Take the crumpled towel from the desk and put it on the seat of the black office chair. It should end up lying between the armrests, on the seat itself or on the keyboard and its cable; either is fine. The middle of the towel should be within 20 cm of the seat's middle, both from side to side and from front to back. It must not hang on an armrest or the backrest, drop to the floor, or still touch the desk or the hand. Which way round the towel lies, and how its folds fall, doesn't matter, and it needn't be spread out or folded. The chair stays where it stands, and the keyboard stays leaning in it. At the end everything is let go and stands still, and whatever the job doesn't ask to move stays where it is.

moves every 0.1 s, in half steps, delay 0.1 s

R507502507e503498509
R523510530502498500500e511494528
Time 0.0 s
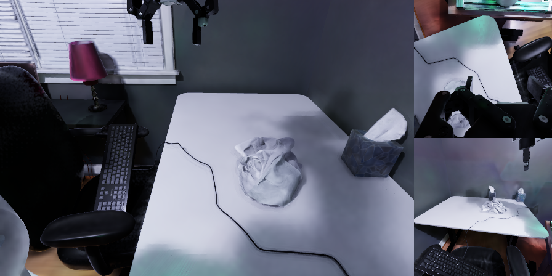C532 R488517351499597478406506533083e436450259

R550522563506494501500e524488561
R587538600510492504500e544486601
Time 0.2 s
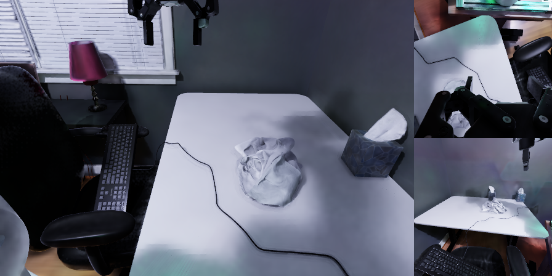C532 R489517352499598478406506532083e436450260

R622558632511488504500e566488639
R652582656513486506500e589498671
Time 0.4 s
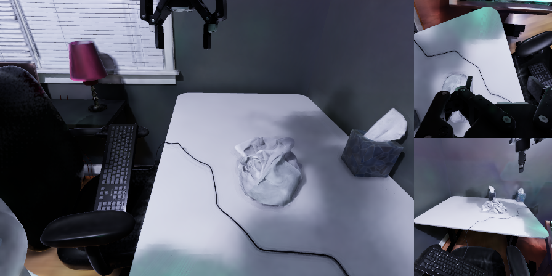C532 R494520358500598481405506531083e439449265

R676608668513486506500e610514689
R635582626509490508500e591518647
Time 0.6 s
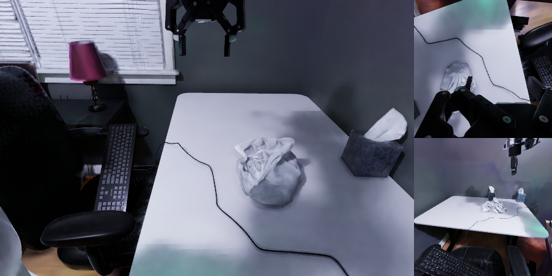C532 R505526368500599484404505528083e444449275

R646598622509488506500e601534645
R660614622513486504500e612552641
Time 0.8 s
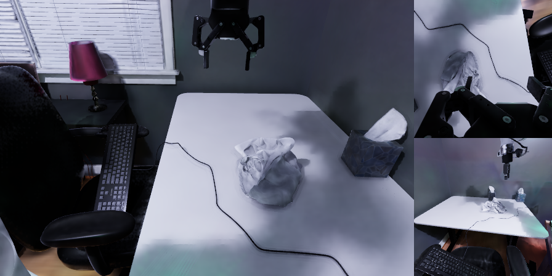C532 R516535377499599486403503525083e451450287

R682638622518486503500e626572639
R690660609518486503500e635590635
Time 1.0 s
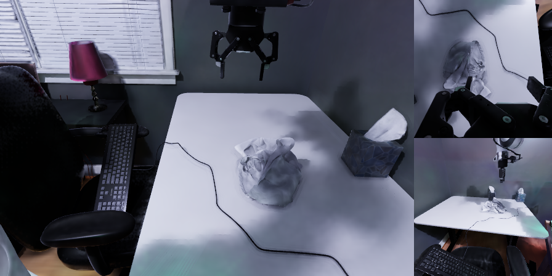C532 R527544384500599489403502522083e458453296

R681668592516488503500e634602618
R660656576516490501500e621602598
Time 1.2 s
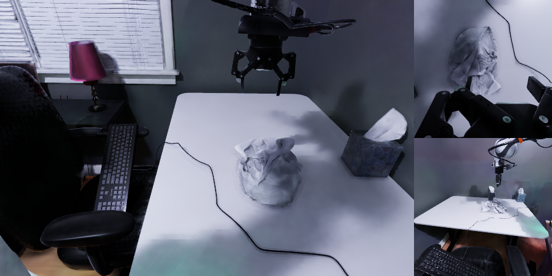C532 R540556390500600493402501520083e467458305

R625626562514490500500e597590571
R585580549512492500500e567566546
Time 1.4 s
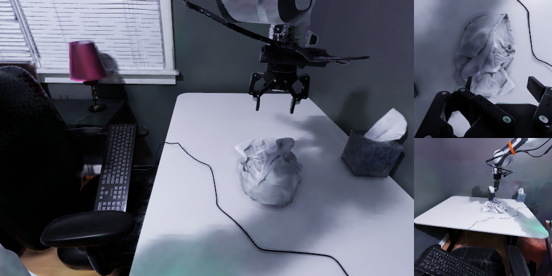C532 R552569394500600495402501518083e475465312

R548534539510494500500e538540525
R523502532508496499500
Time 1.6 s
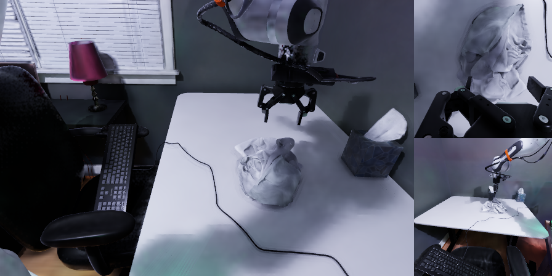C532 R558577395500600496401500517083e480470316

R510486526508496499500
R507484521506498501500
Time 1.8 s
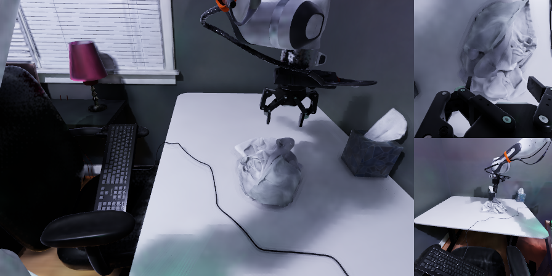C532 R560578397500600497401500516083e482472317

R506488515
R504492513
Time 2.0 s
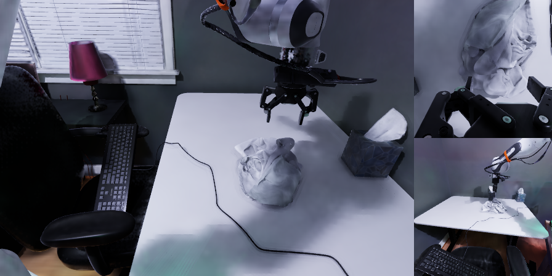C532 R560577398500600498401501516083e482472317

R503496509
R501498504
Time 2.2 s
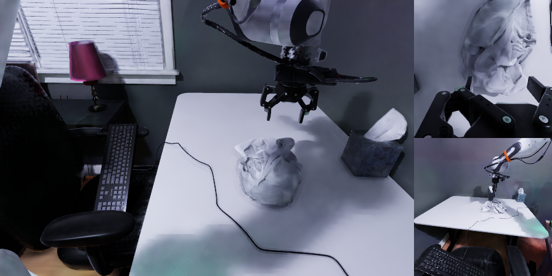C532 R560577399500600499401500516083e482472317

hold
hold
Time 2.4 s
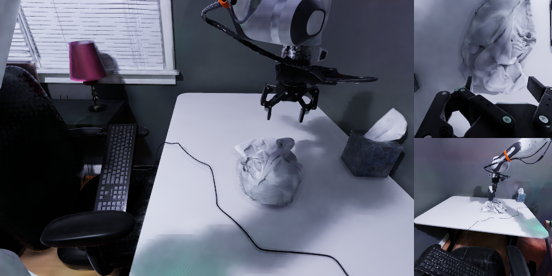C532 R560576399500600500401500516083e482472317

hold
hold
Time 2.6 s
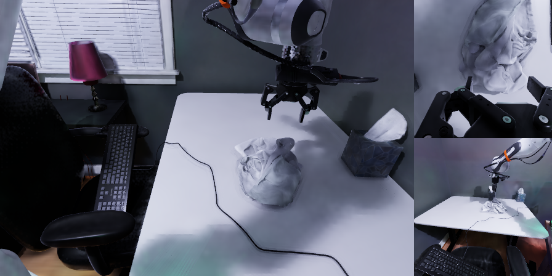C532 R561577399500600500401500515083e482472317

hold
hold
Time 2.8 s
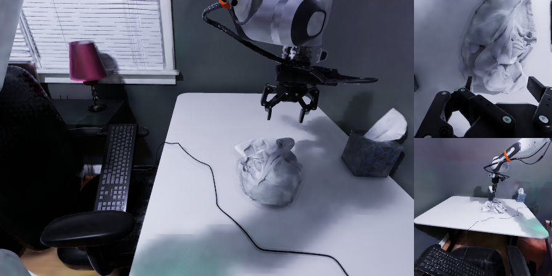C532 R561577399500600500401500515083e482472317

hold
R492528497
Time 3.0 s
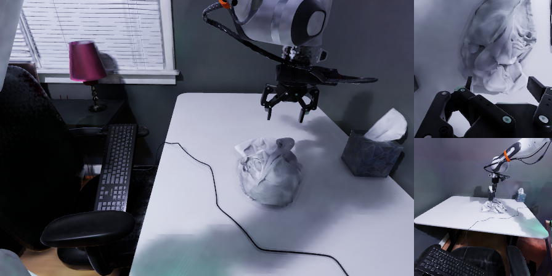C532 R560577399499600500401500515083e482472317

R487558496
R483576495
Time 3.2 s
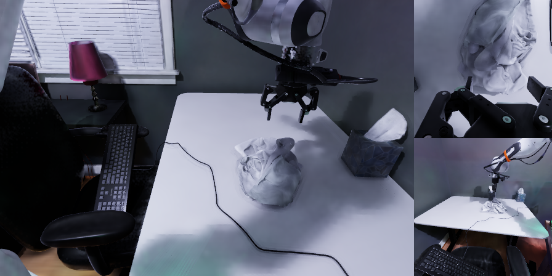C532 R560578399499600499401499515083e483473317

R483594495
R483600495
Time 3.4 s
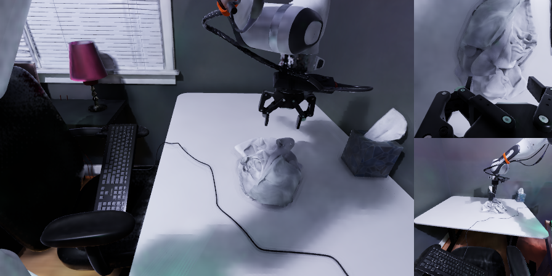C532 R559583399498600498401498515083e484474318

R485594495505500495500
R486592498505500495500
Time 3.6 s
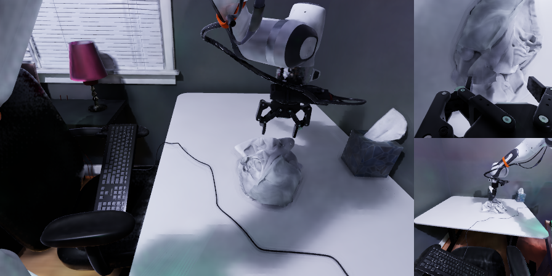C532 R558591398497600498401498515083e485476320

R488592498505500495500
R492586499503500494500
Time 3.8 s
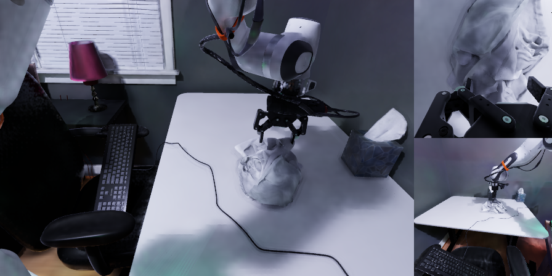C532 R557598398497600498401498515083e486478321

R494586499503500494500
R498586502503500494500
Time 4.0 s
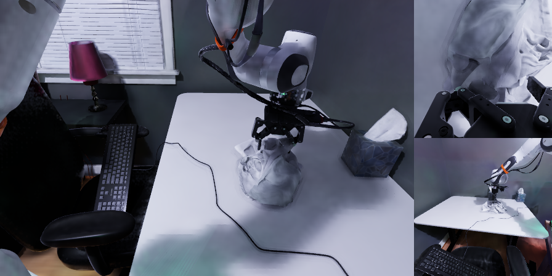C532 R556604398497600498401497515083e487481322

R498576502503500494500
R499568504503500494500
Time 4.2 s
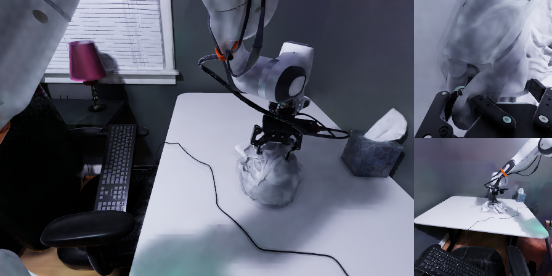C532 R556611397497600498401497515083e489483324

R501552504503500494500
R501540504503500494500
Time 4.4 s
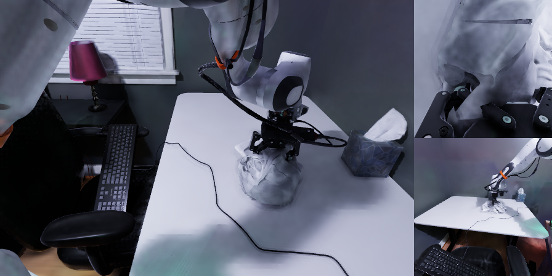C532 R556615397497600498401498515083e490485325

R499536504503500494460
R499536504503500494460
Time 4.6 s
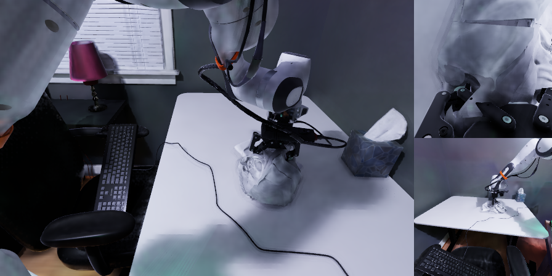C532 R556615397498600499401498515082e490486325

R498536502503500496460
R492540499501500496460
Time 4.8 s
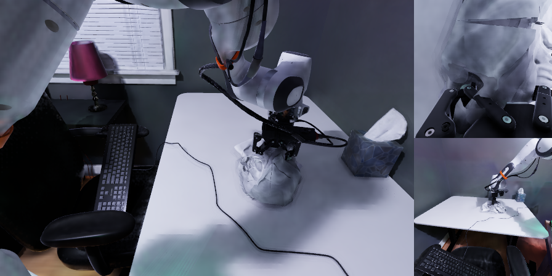C532 R557614398499600499401499515066e490486325

R489544496500500498460
R489546492500500498460
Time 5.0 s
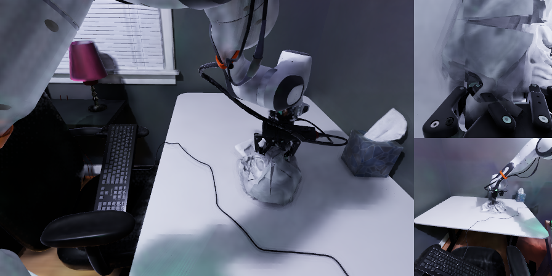C532 R557614399499600500401499515046e490485325

R492548488498500498460
R490554486498500498469
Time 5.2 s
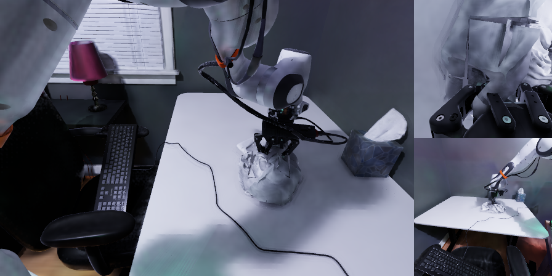C532 R557613400499600501401499515027e489485325

R486556487498500500478
R488556488498500500479
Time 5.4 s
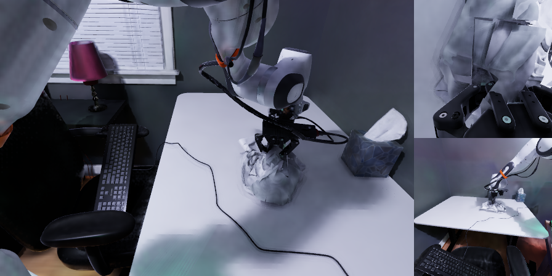C532 R557613400499600501401499515021e489485324

R488556486498500500479
R488556486498500500480
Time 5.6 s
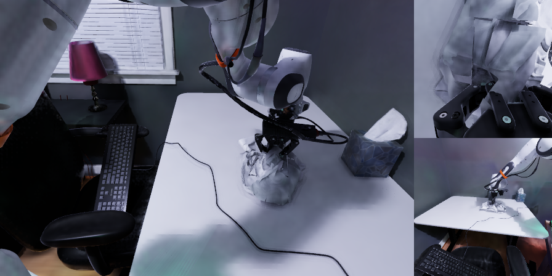C532 R557613400499600501401499515021e489485324

R488556486
R488556486
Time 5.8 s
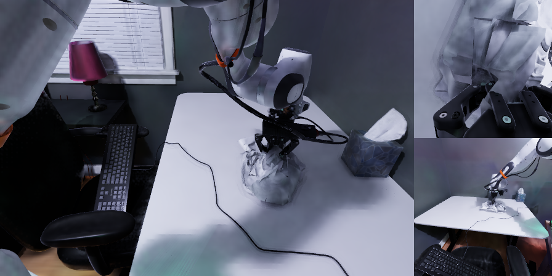C532 R557613400499600501401499515021e489485324

R488556486
R488556486
R488526486
R488496486
R488454486
R486412485
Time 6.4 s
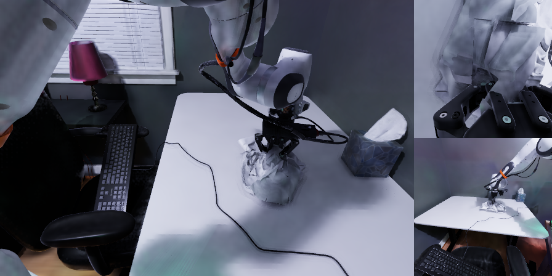C532 R557612400499600501401499515020e489485324

R484374485498500500481
R482348487498500498483
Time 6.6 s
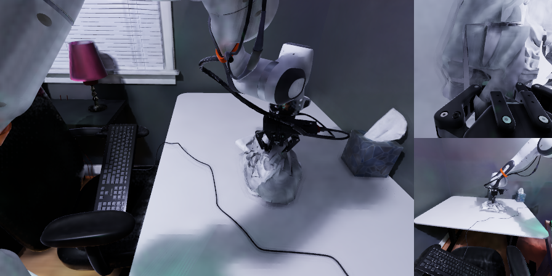C532 R557608400499600500401499515018e488483323

R472340487498500498483
R459344489498500498483
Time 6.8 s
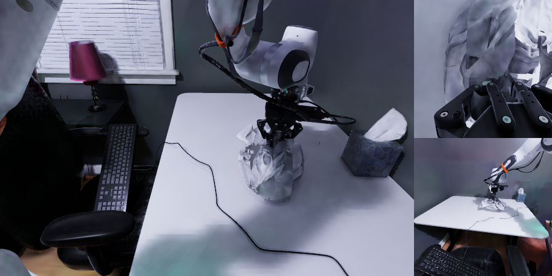C532 R557597400499600500401499515018e486478321

R439356492
R422366493
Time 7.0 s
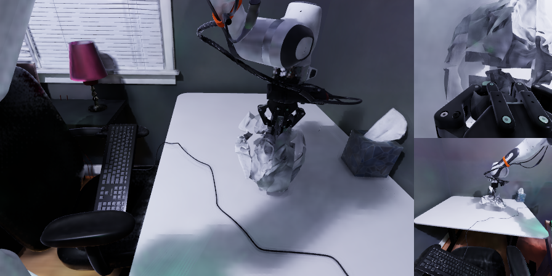C532 R556585400499600501401499514018e483473318

R400386493
R384400492
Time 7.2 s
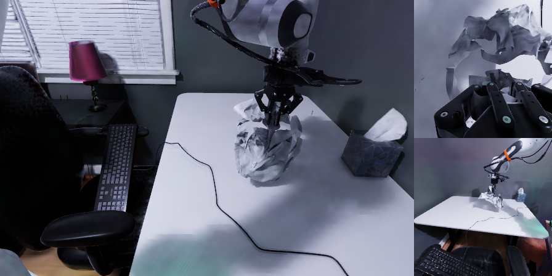C532 R551575402498600501401498513018e479469315

R409434487498504498490
R441464480497504495490
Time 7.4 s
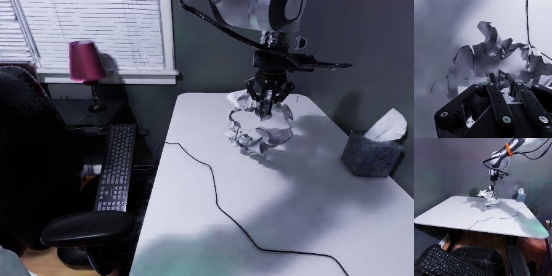C532 R544568403498600501401498513017e474465313

R470486473497506495490
R489500472497506495490
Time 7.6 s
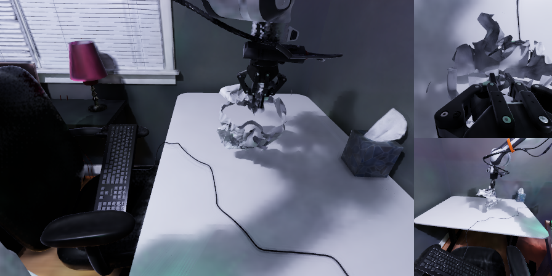C532 R539565404498600501401498513017e472463312

R494502475497506495490
R496498477499504496490
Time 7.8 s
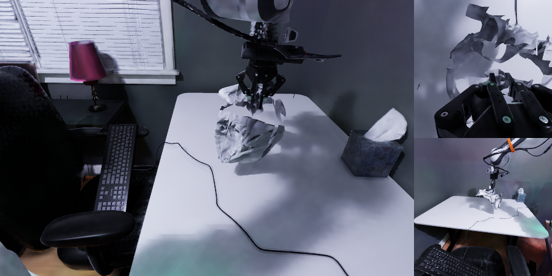C532 R539566403498600500401498513017e471463311

R499494484499504496490
R500492490
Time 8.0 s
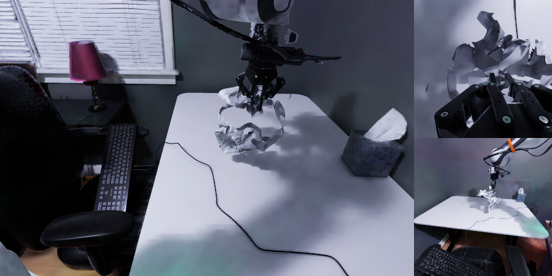C532 R538566401497600499401498514017e471462311

R501494496
hold
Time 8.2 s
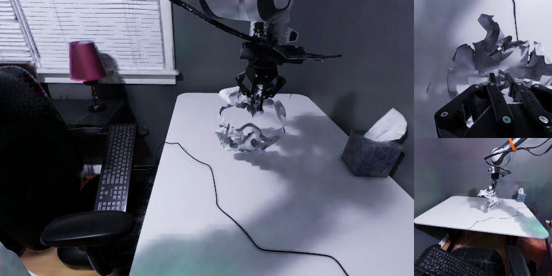C532 R538565400498600499401498515017e470462310

R501502504
R501504506
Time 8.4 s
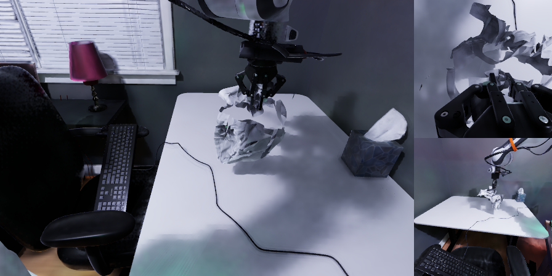C532 R538565400499600499401499515017e470461309

R503504507
R503502505
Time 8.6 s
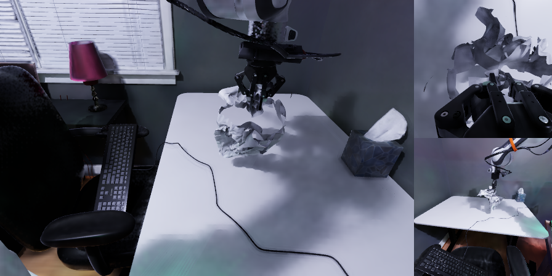C532 R538565400499600499401499515017e469461309

R504502503
R504502503
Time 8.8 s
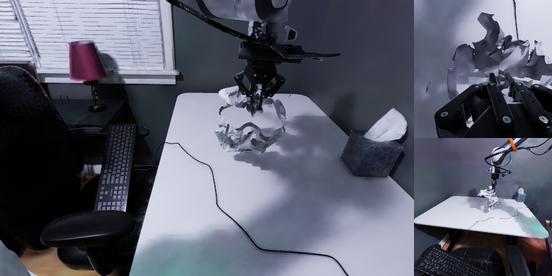C532 R538565400499600499401500515017e469461309

R504502503
R501502504
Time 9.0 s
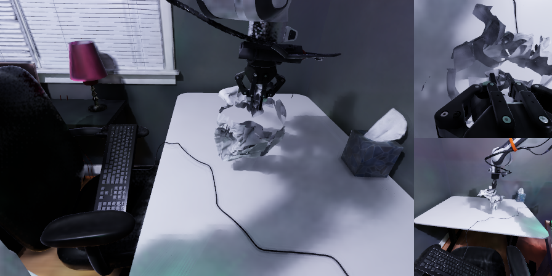C532 R538565400500600499401500515017e469461309

R501502504
R501502504
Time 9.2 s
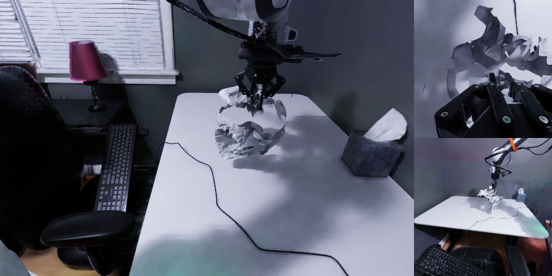C532 R538565400500600499401500515017e469461309

R501502504
R501502504
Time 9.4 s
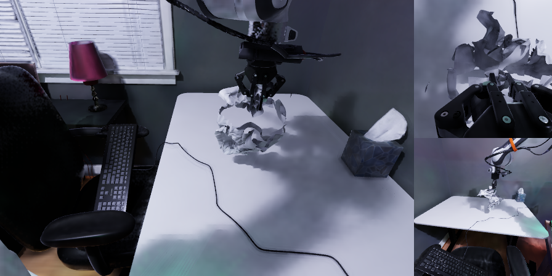C532 R538565400499600499401500515017e469461309

R501500504
R503500505
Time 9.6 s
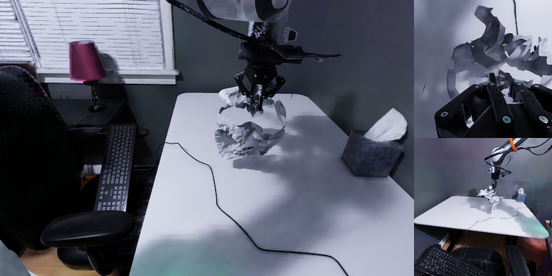C532 R538565400499600499401500515017e470461309

R503498505
R501498504
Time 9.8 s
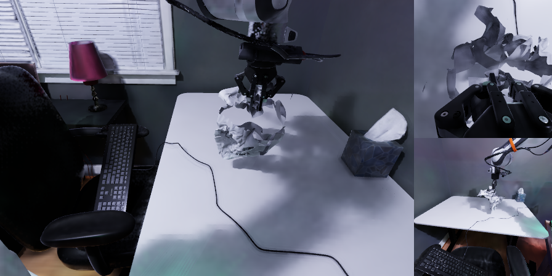C532 R538565400499600499401500515017e470461309

hold
R473490506502498498490
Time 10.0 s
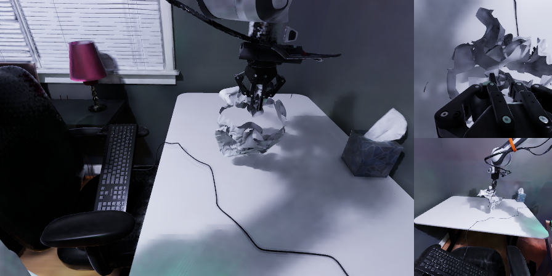C532 R538565400500600499401500515017e470461310

R444482507504496499490
R419474509504496499490
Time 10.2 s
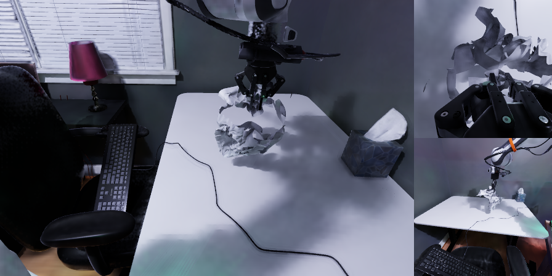C532 R538565401500600500401500515017e469461310

R398472503506496499490
R389474495506498499490
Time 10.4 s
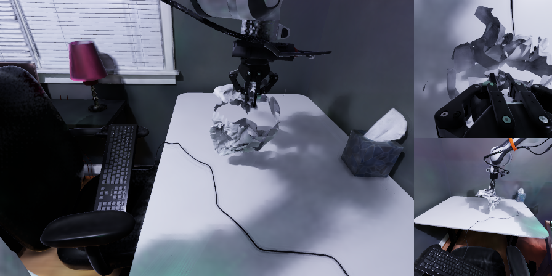C532 R533564404500600501401500513017e468460309

R388480489
R389486485506498501490
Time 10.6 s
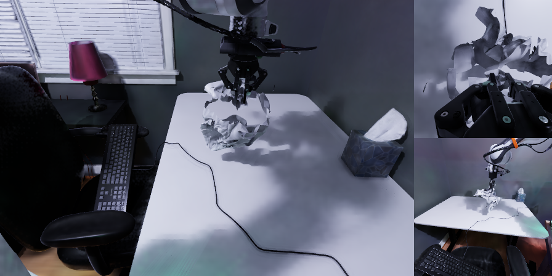C532 R525562406500600502401500512017e465459308

R389492483
R391496484506500501490
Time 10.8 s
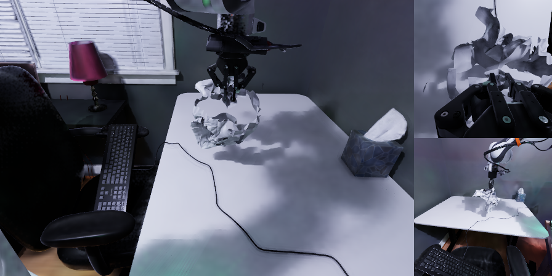C532 R518561407500600503401500511017e462457306

R391496486506500501490
R391496486508500501490
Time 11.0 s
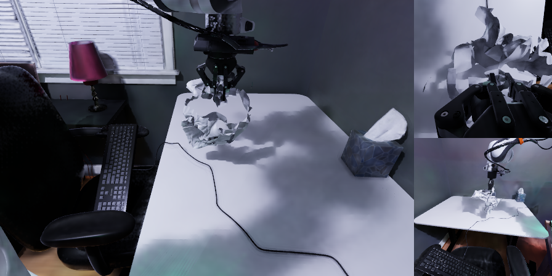C532 R511561408501600504400500510017e459456304

R391496486508500501490
R391496486508500501490
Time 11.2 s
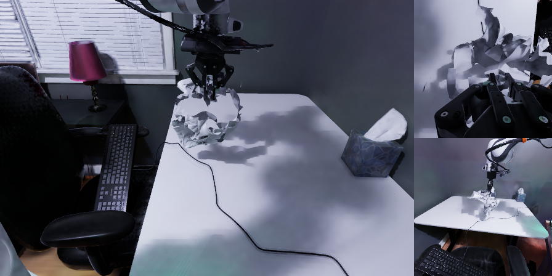C532 R503561409501600505400500509017e457455303

R393496486506500501490
R395496486506500501490
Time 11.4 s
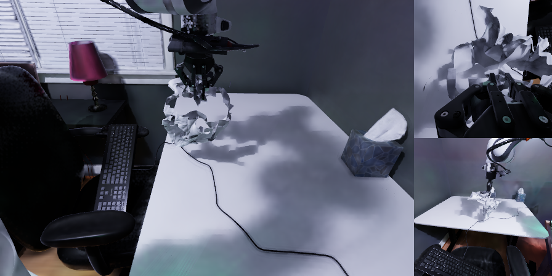C532 R496561410501600506400500508017e454454301

R394496488508500501490
R394498488508500501490
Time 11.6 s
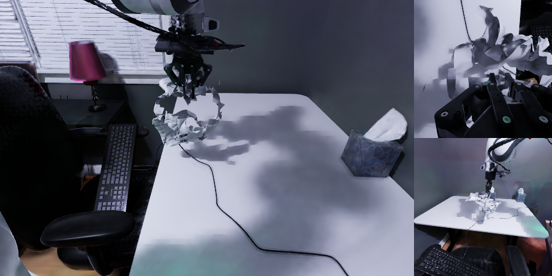C532 R488561411501600507400500507017e452453300

R397498487506500501490
R397498485506500501490
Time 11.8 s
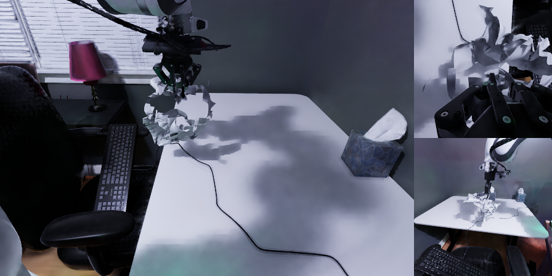C532 R480561412501600509400500506017e450452298

R399498487506500501490
R401498487506500501490
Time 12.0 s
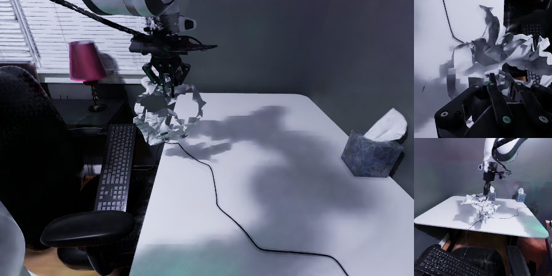C532 R473561412501600510400500505017e448452297

R401498487506500501490
R403498488506500501490
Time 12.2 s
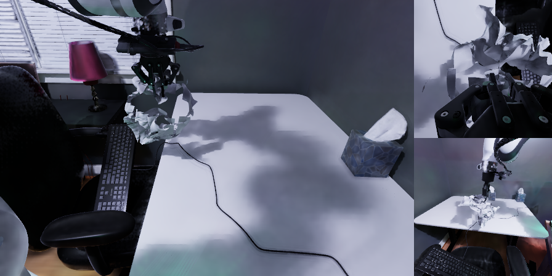C532 R465561413501599511400500504017e447451297

R405498488506500501490
R405500488506500501490
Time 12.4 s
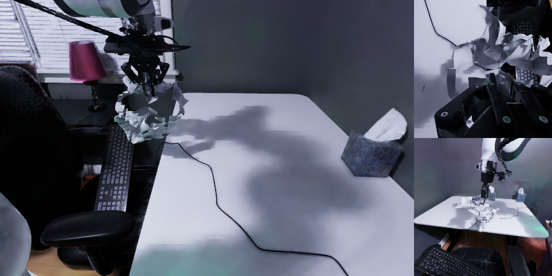C532 R458561414500599512400500503017e445451296

R407500488506500501490
R409502489506500501490
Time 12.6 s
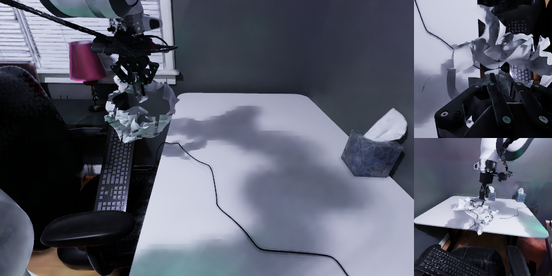C532 R450561415500599513400500502017e444451296

R411510489506500499490
R413520489506500499490
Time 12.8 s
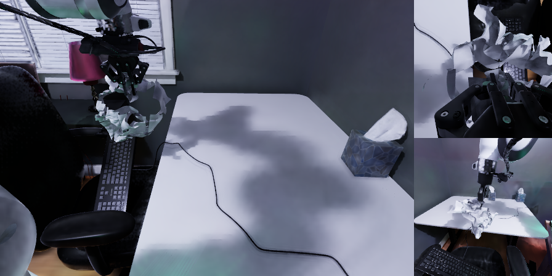C532 R442561416499599515400499501017e443451296

R417526490
R424544491505500497490
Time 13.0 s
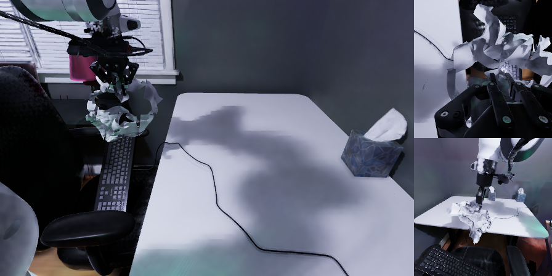C532 R435562416499599516400499501017e442451296

R430560494504498499490
R436570497
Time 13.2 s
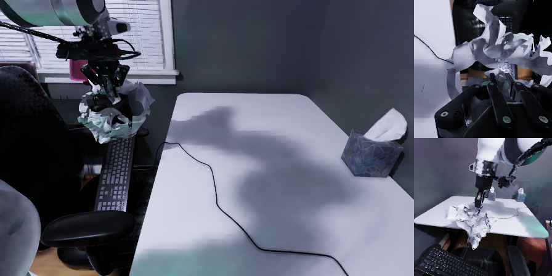C532 R429564417499598518400499500017e441452297

R450584496504498499490
R460590497
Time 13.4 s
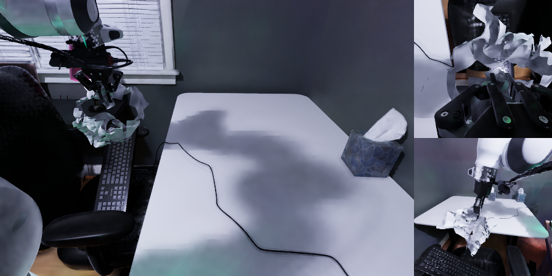C532 R423569417499598519400499499017e441452300

R468594495504498499490
R479598492
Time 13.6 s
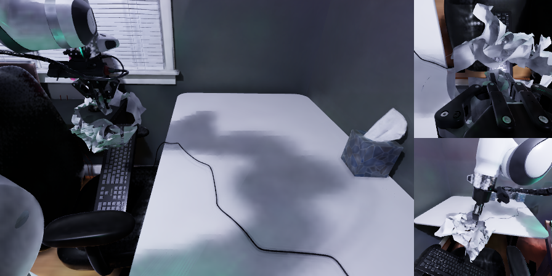C532 R420575418500598520400500499017e442454304

R487602492504498501490
R493600491
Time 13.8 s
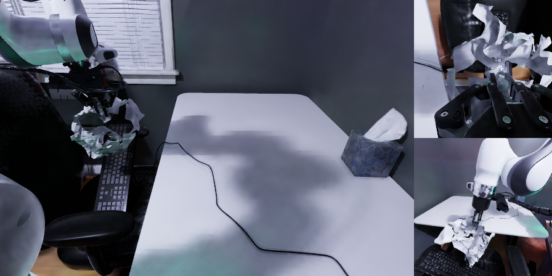C532 R418582418500598521400500498017e443456309

R499602492504498501490
R501602492506498501490
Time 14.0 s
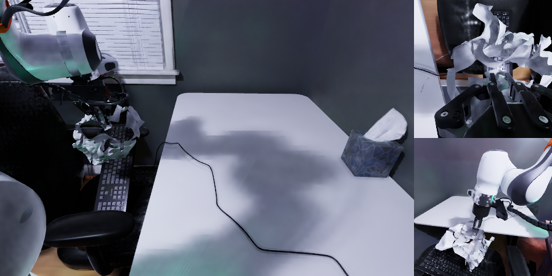C532 R418590418499598522400500497017e444458314

R502600490
R502600488504498501490
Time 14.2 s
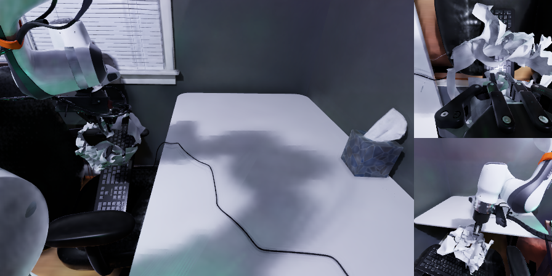C532 R418597418499597523400500496016e445461319

R500598490
R499596492504498499490
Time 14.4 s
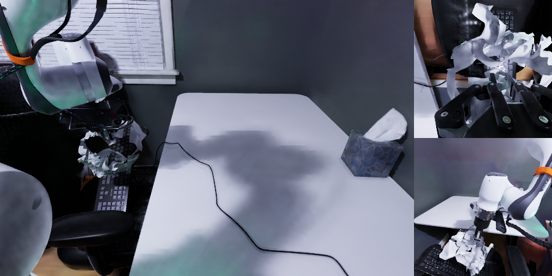C532 R418605418499597524400500495016e445465324

R502594498
R504596501
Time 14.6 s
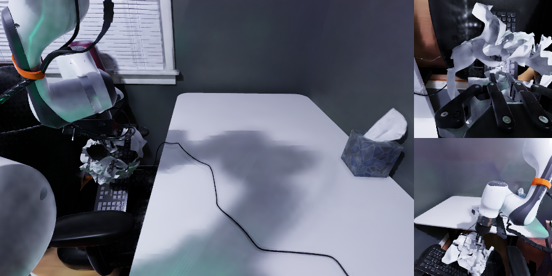C532 R418612417499597525400500494016e443468328

R503596505
R509596506
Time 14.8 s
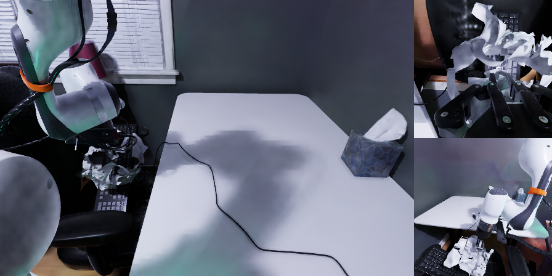C532 R418620416499597525400501494016e441472332

R511598506
R515596507
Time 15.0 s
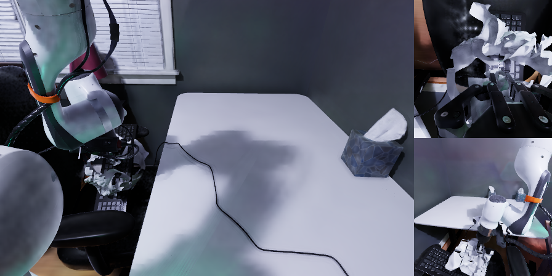C532 R419627416499597525400501494016e438477337

R519598505
R524598504
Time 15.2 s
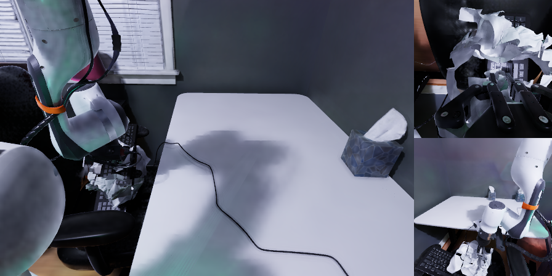C532 R420634416499597525400501494016e436482341

R526596504
R525592506
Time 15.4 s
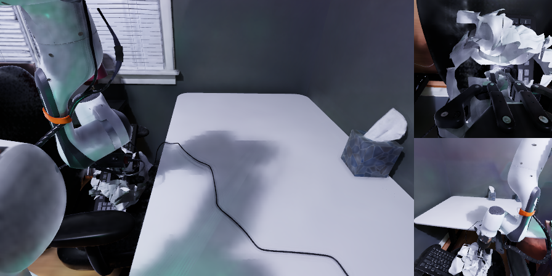C532 R421641416499597525400501494016e434487344

R523582506
R521570508
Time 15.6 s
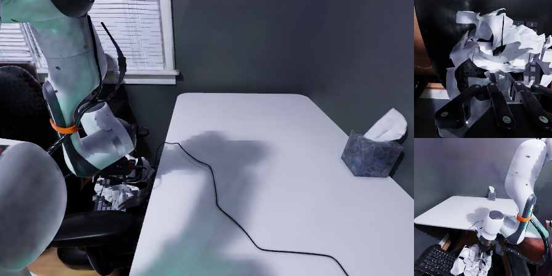C532 R423648415499597525400501493016e433493347

R521560506
R519550505
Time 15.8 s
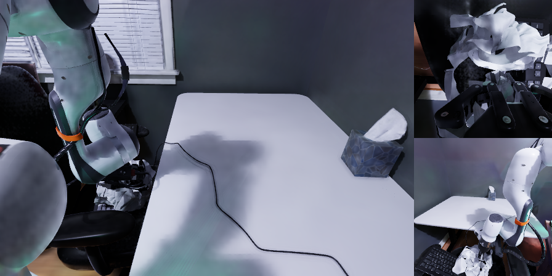C532 R424653416498597525400500493016e433497349

R516538503
R514534502
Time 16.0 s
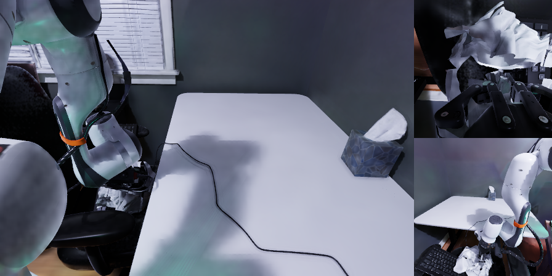C532 R425656416498597526400500493016e433500351

R512530502
R510526500
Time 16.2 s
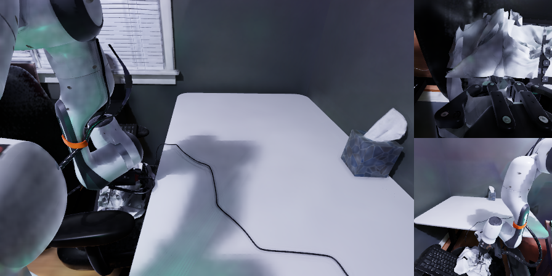C532 R426658416499597525400500493016e432502351

R510526502
R508526501
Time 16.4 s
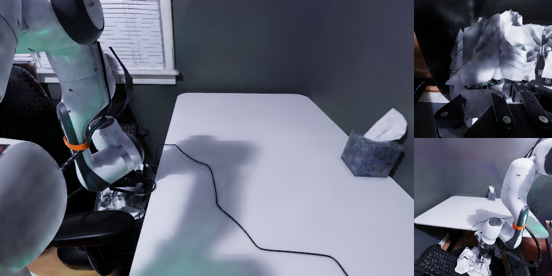C532 R426659416499597525400500493016e432503352

R510528502
R508528501
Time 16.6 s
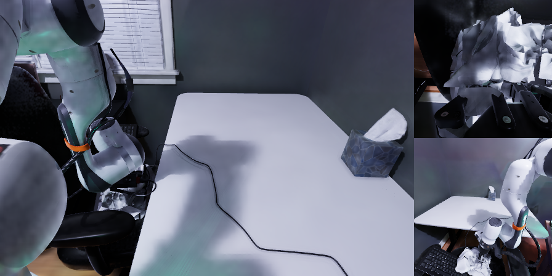C532 R426660416499597526400500493016e432504352

R508526499500504500540
R506524499500504500540
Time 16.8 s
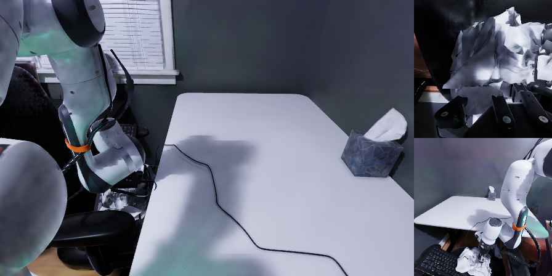C532 R427660416499597526400500493017e432505352

R506522501500504500540
R500518502500502500540
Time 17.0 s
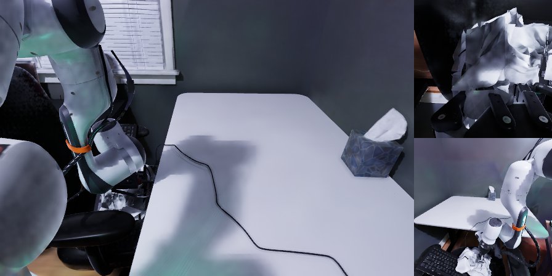C532 R428661416499597526400501494031e433505352

R496518501500502502540
R491518503500502502539
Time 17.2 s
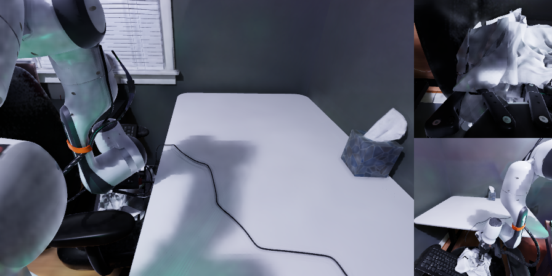C532 R429661416499597526400501494050e433505352

R492518501500502502529
R492516501500502502520
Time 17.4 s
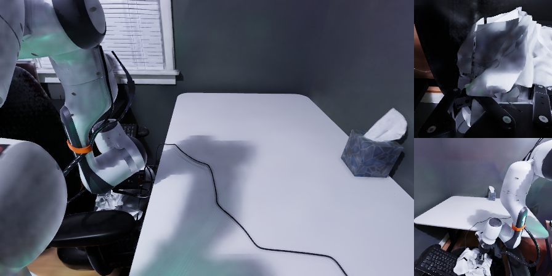C532 R428661416499597526400501494068e433506352

R492512499500502502511
R494510499
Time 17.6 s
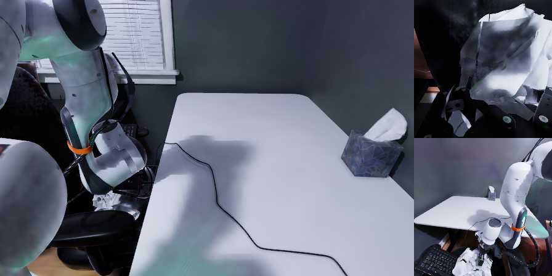C532 R428662416499597526400501494083e432506353

hold
R506498501
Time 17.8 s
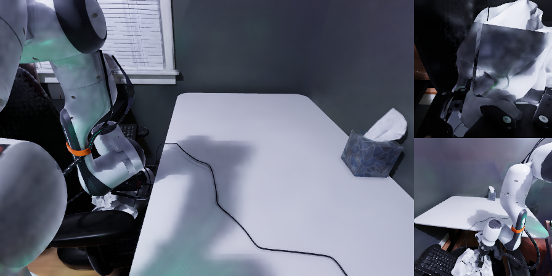C532 R427664416499597525400500495083e432507353

R508494499
R508494499
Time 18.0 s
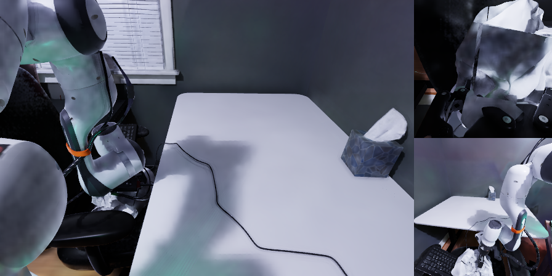C532 R427664416498597525400500495083e432508353

R506494499
R506494499
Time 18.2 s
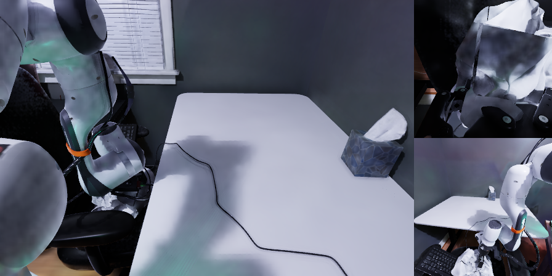C532 R427664416499597526400500495083e432508353

R506494499
R506494499
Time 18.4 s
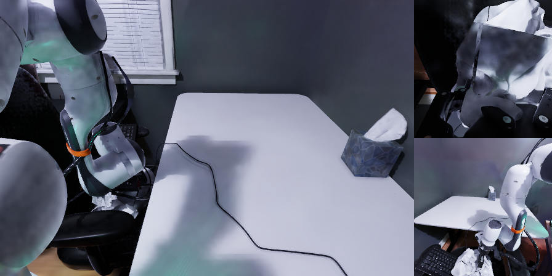C532 R427664416499597526400500495083e432508353

R504494499
R502496498
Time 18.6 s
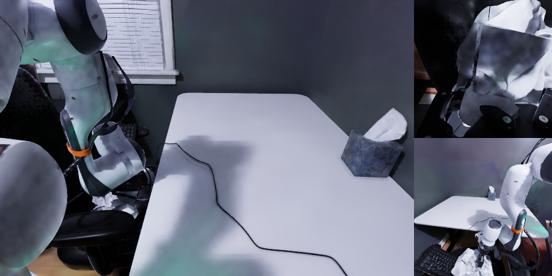C532 R427664416499597526400500495083e432508353

R500496498
R501496496
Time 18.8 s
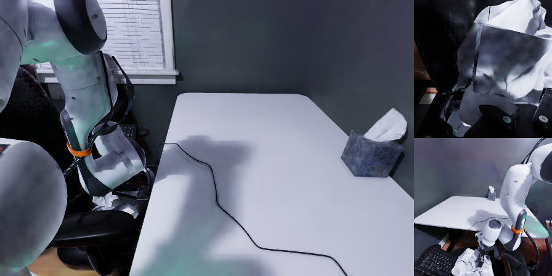C532 R427664417499597526400500495083e432508353

R501496496
R501496496
R501496496
R501498496
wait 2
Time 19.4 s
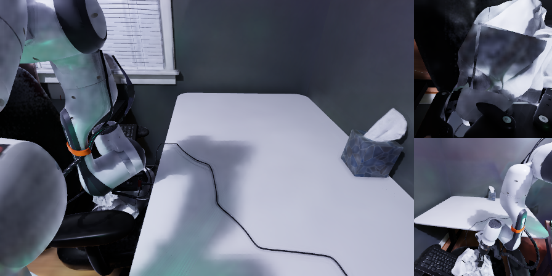C532 R428663416499597526400500495083e432507353

R500466488
R499432480
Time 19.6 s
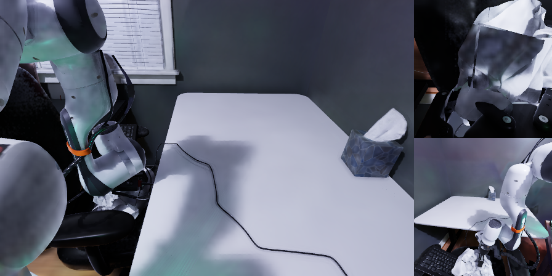C532 R428663416499597526400500495083e432507353

R499388467
R501356458
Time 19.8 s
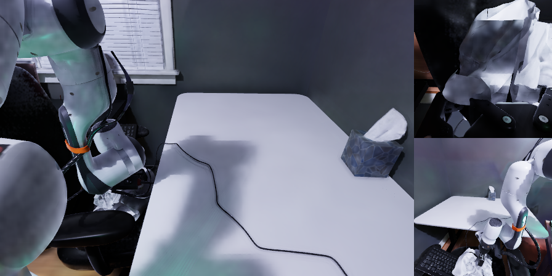C532 R428659416499597526400500495083e433503352

R501336447
R504330438
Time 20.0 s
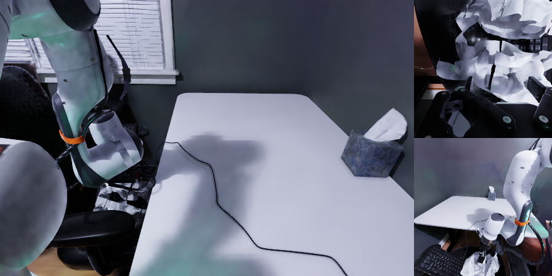C532 R427649415498596528400499495083e434495348

R503330432494498497500
R504332430494498497500
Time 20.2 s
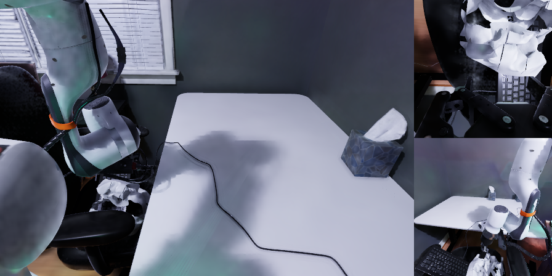C532 R427637412498596528400499496083e436484342

R506380442494498497500
R507428457495498495500
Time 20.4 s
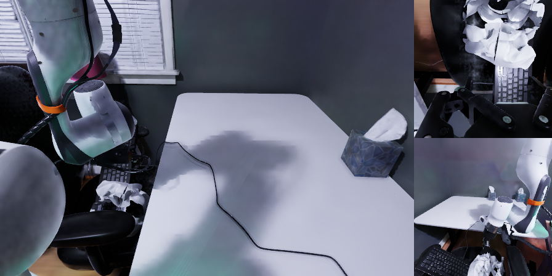C532 R427626409497596528400499496083e439474334

R505470470495498495500
R501496482494498497500
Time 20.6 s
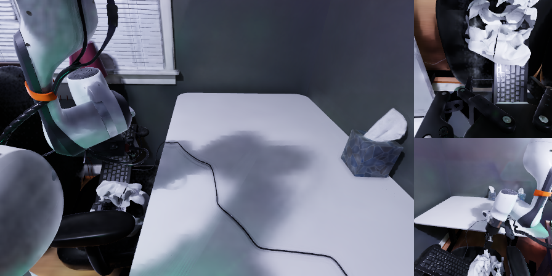C532 R428619406498596528400499496083e441468329

R497506491
R500506498
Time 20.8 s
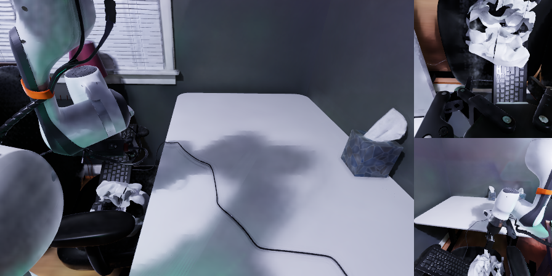C532 R428618404498596527400499495083e441467327

R502504502
R501502506
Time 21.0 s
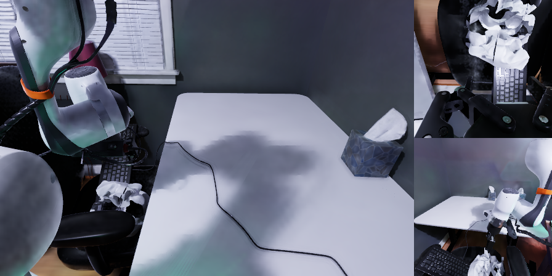C532 R428619403498597526400499495083e442467327

R501500508
R498500510
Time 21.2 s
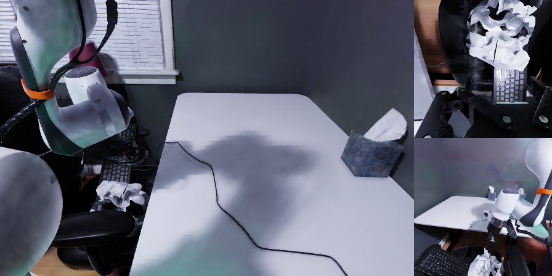C532 R428619403498597525400500495083e442467327

R499500508
R499500506
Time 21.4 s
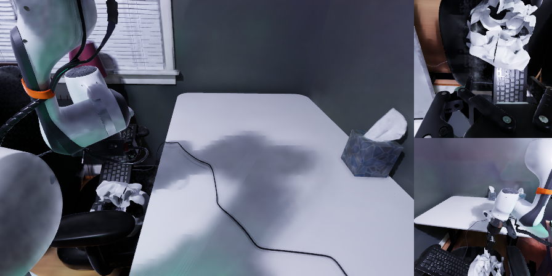C532 R428619404499597525400500494083e442467327

R499502504
hold
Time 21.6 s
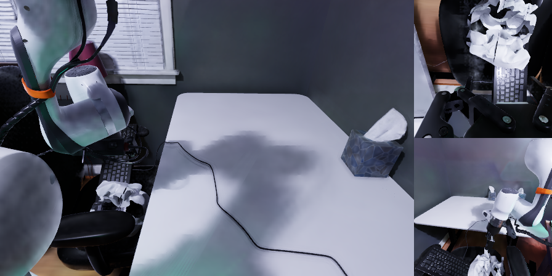C532 R428619404499597526400500494083e442467327

hold
hold
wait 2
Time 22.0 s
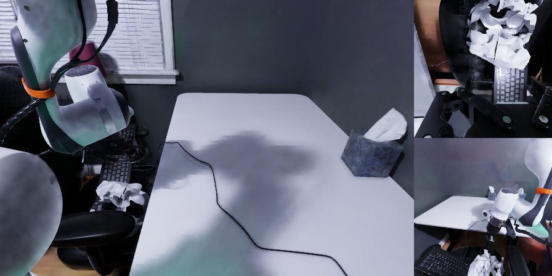C532 R428619404499597526400500494083e442467327

hold
hold
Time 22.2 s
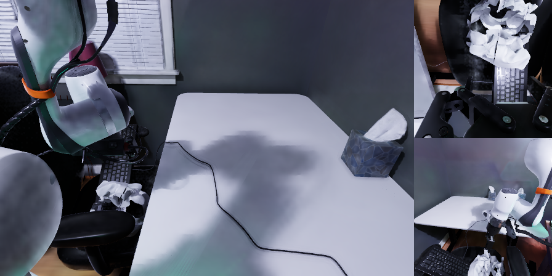C532 R428619404499597525400500495083e442467327

hold
hold
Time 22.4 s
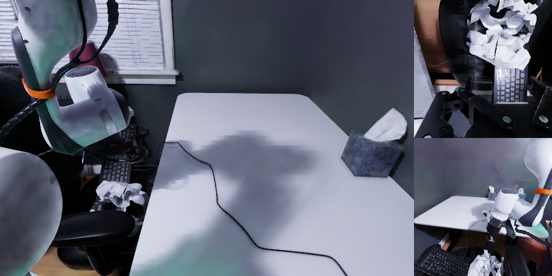C532 R428619404499597525400500495083e442468328

hold
hold
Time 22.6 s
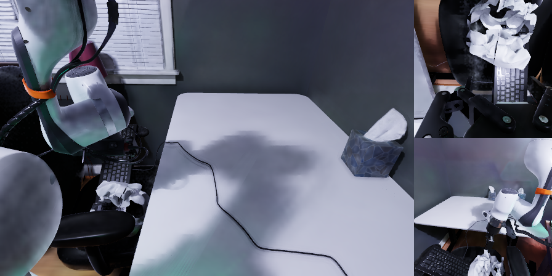C532 R428619404499597525400500495083e442468328

hold
hold
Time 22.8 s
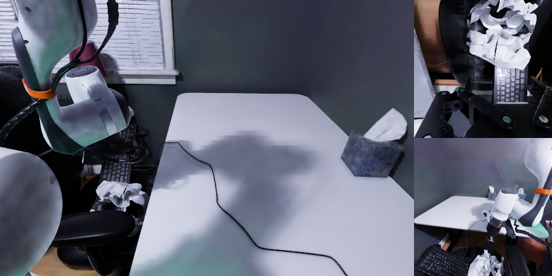C532 R428619404499597525400500495083e442468328

hold
hold
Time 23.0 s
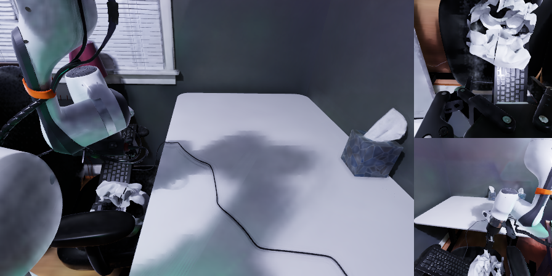C532 R428619404499597525400500495083e442468328

hold
hold
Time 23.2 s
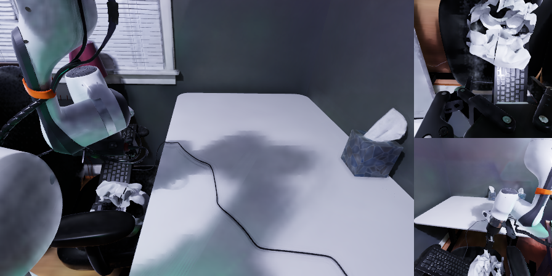C532 R428619404499597525400500495083e442468328

hold
hold
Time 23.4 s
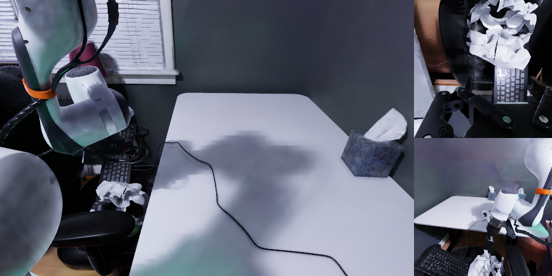C532 R428619404499597525400500495083e442468328

done
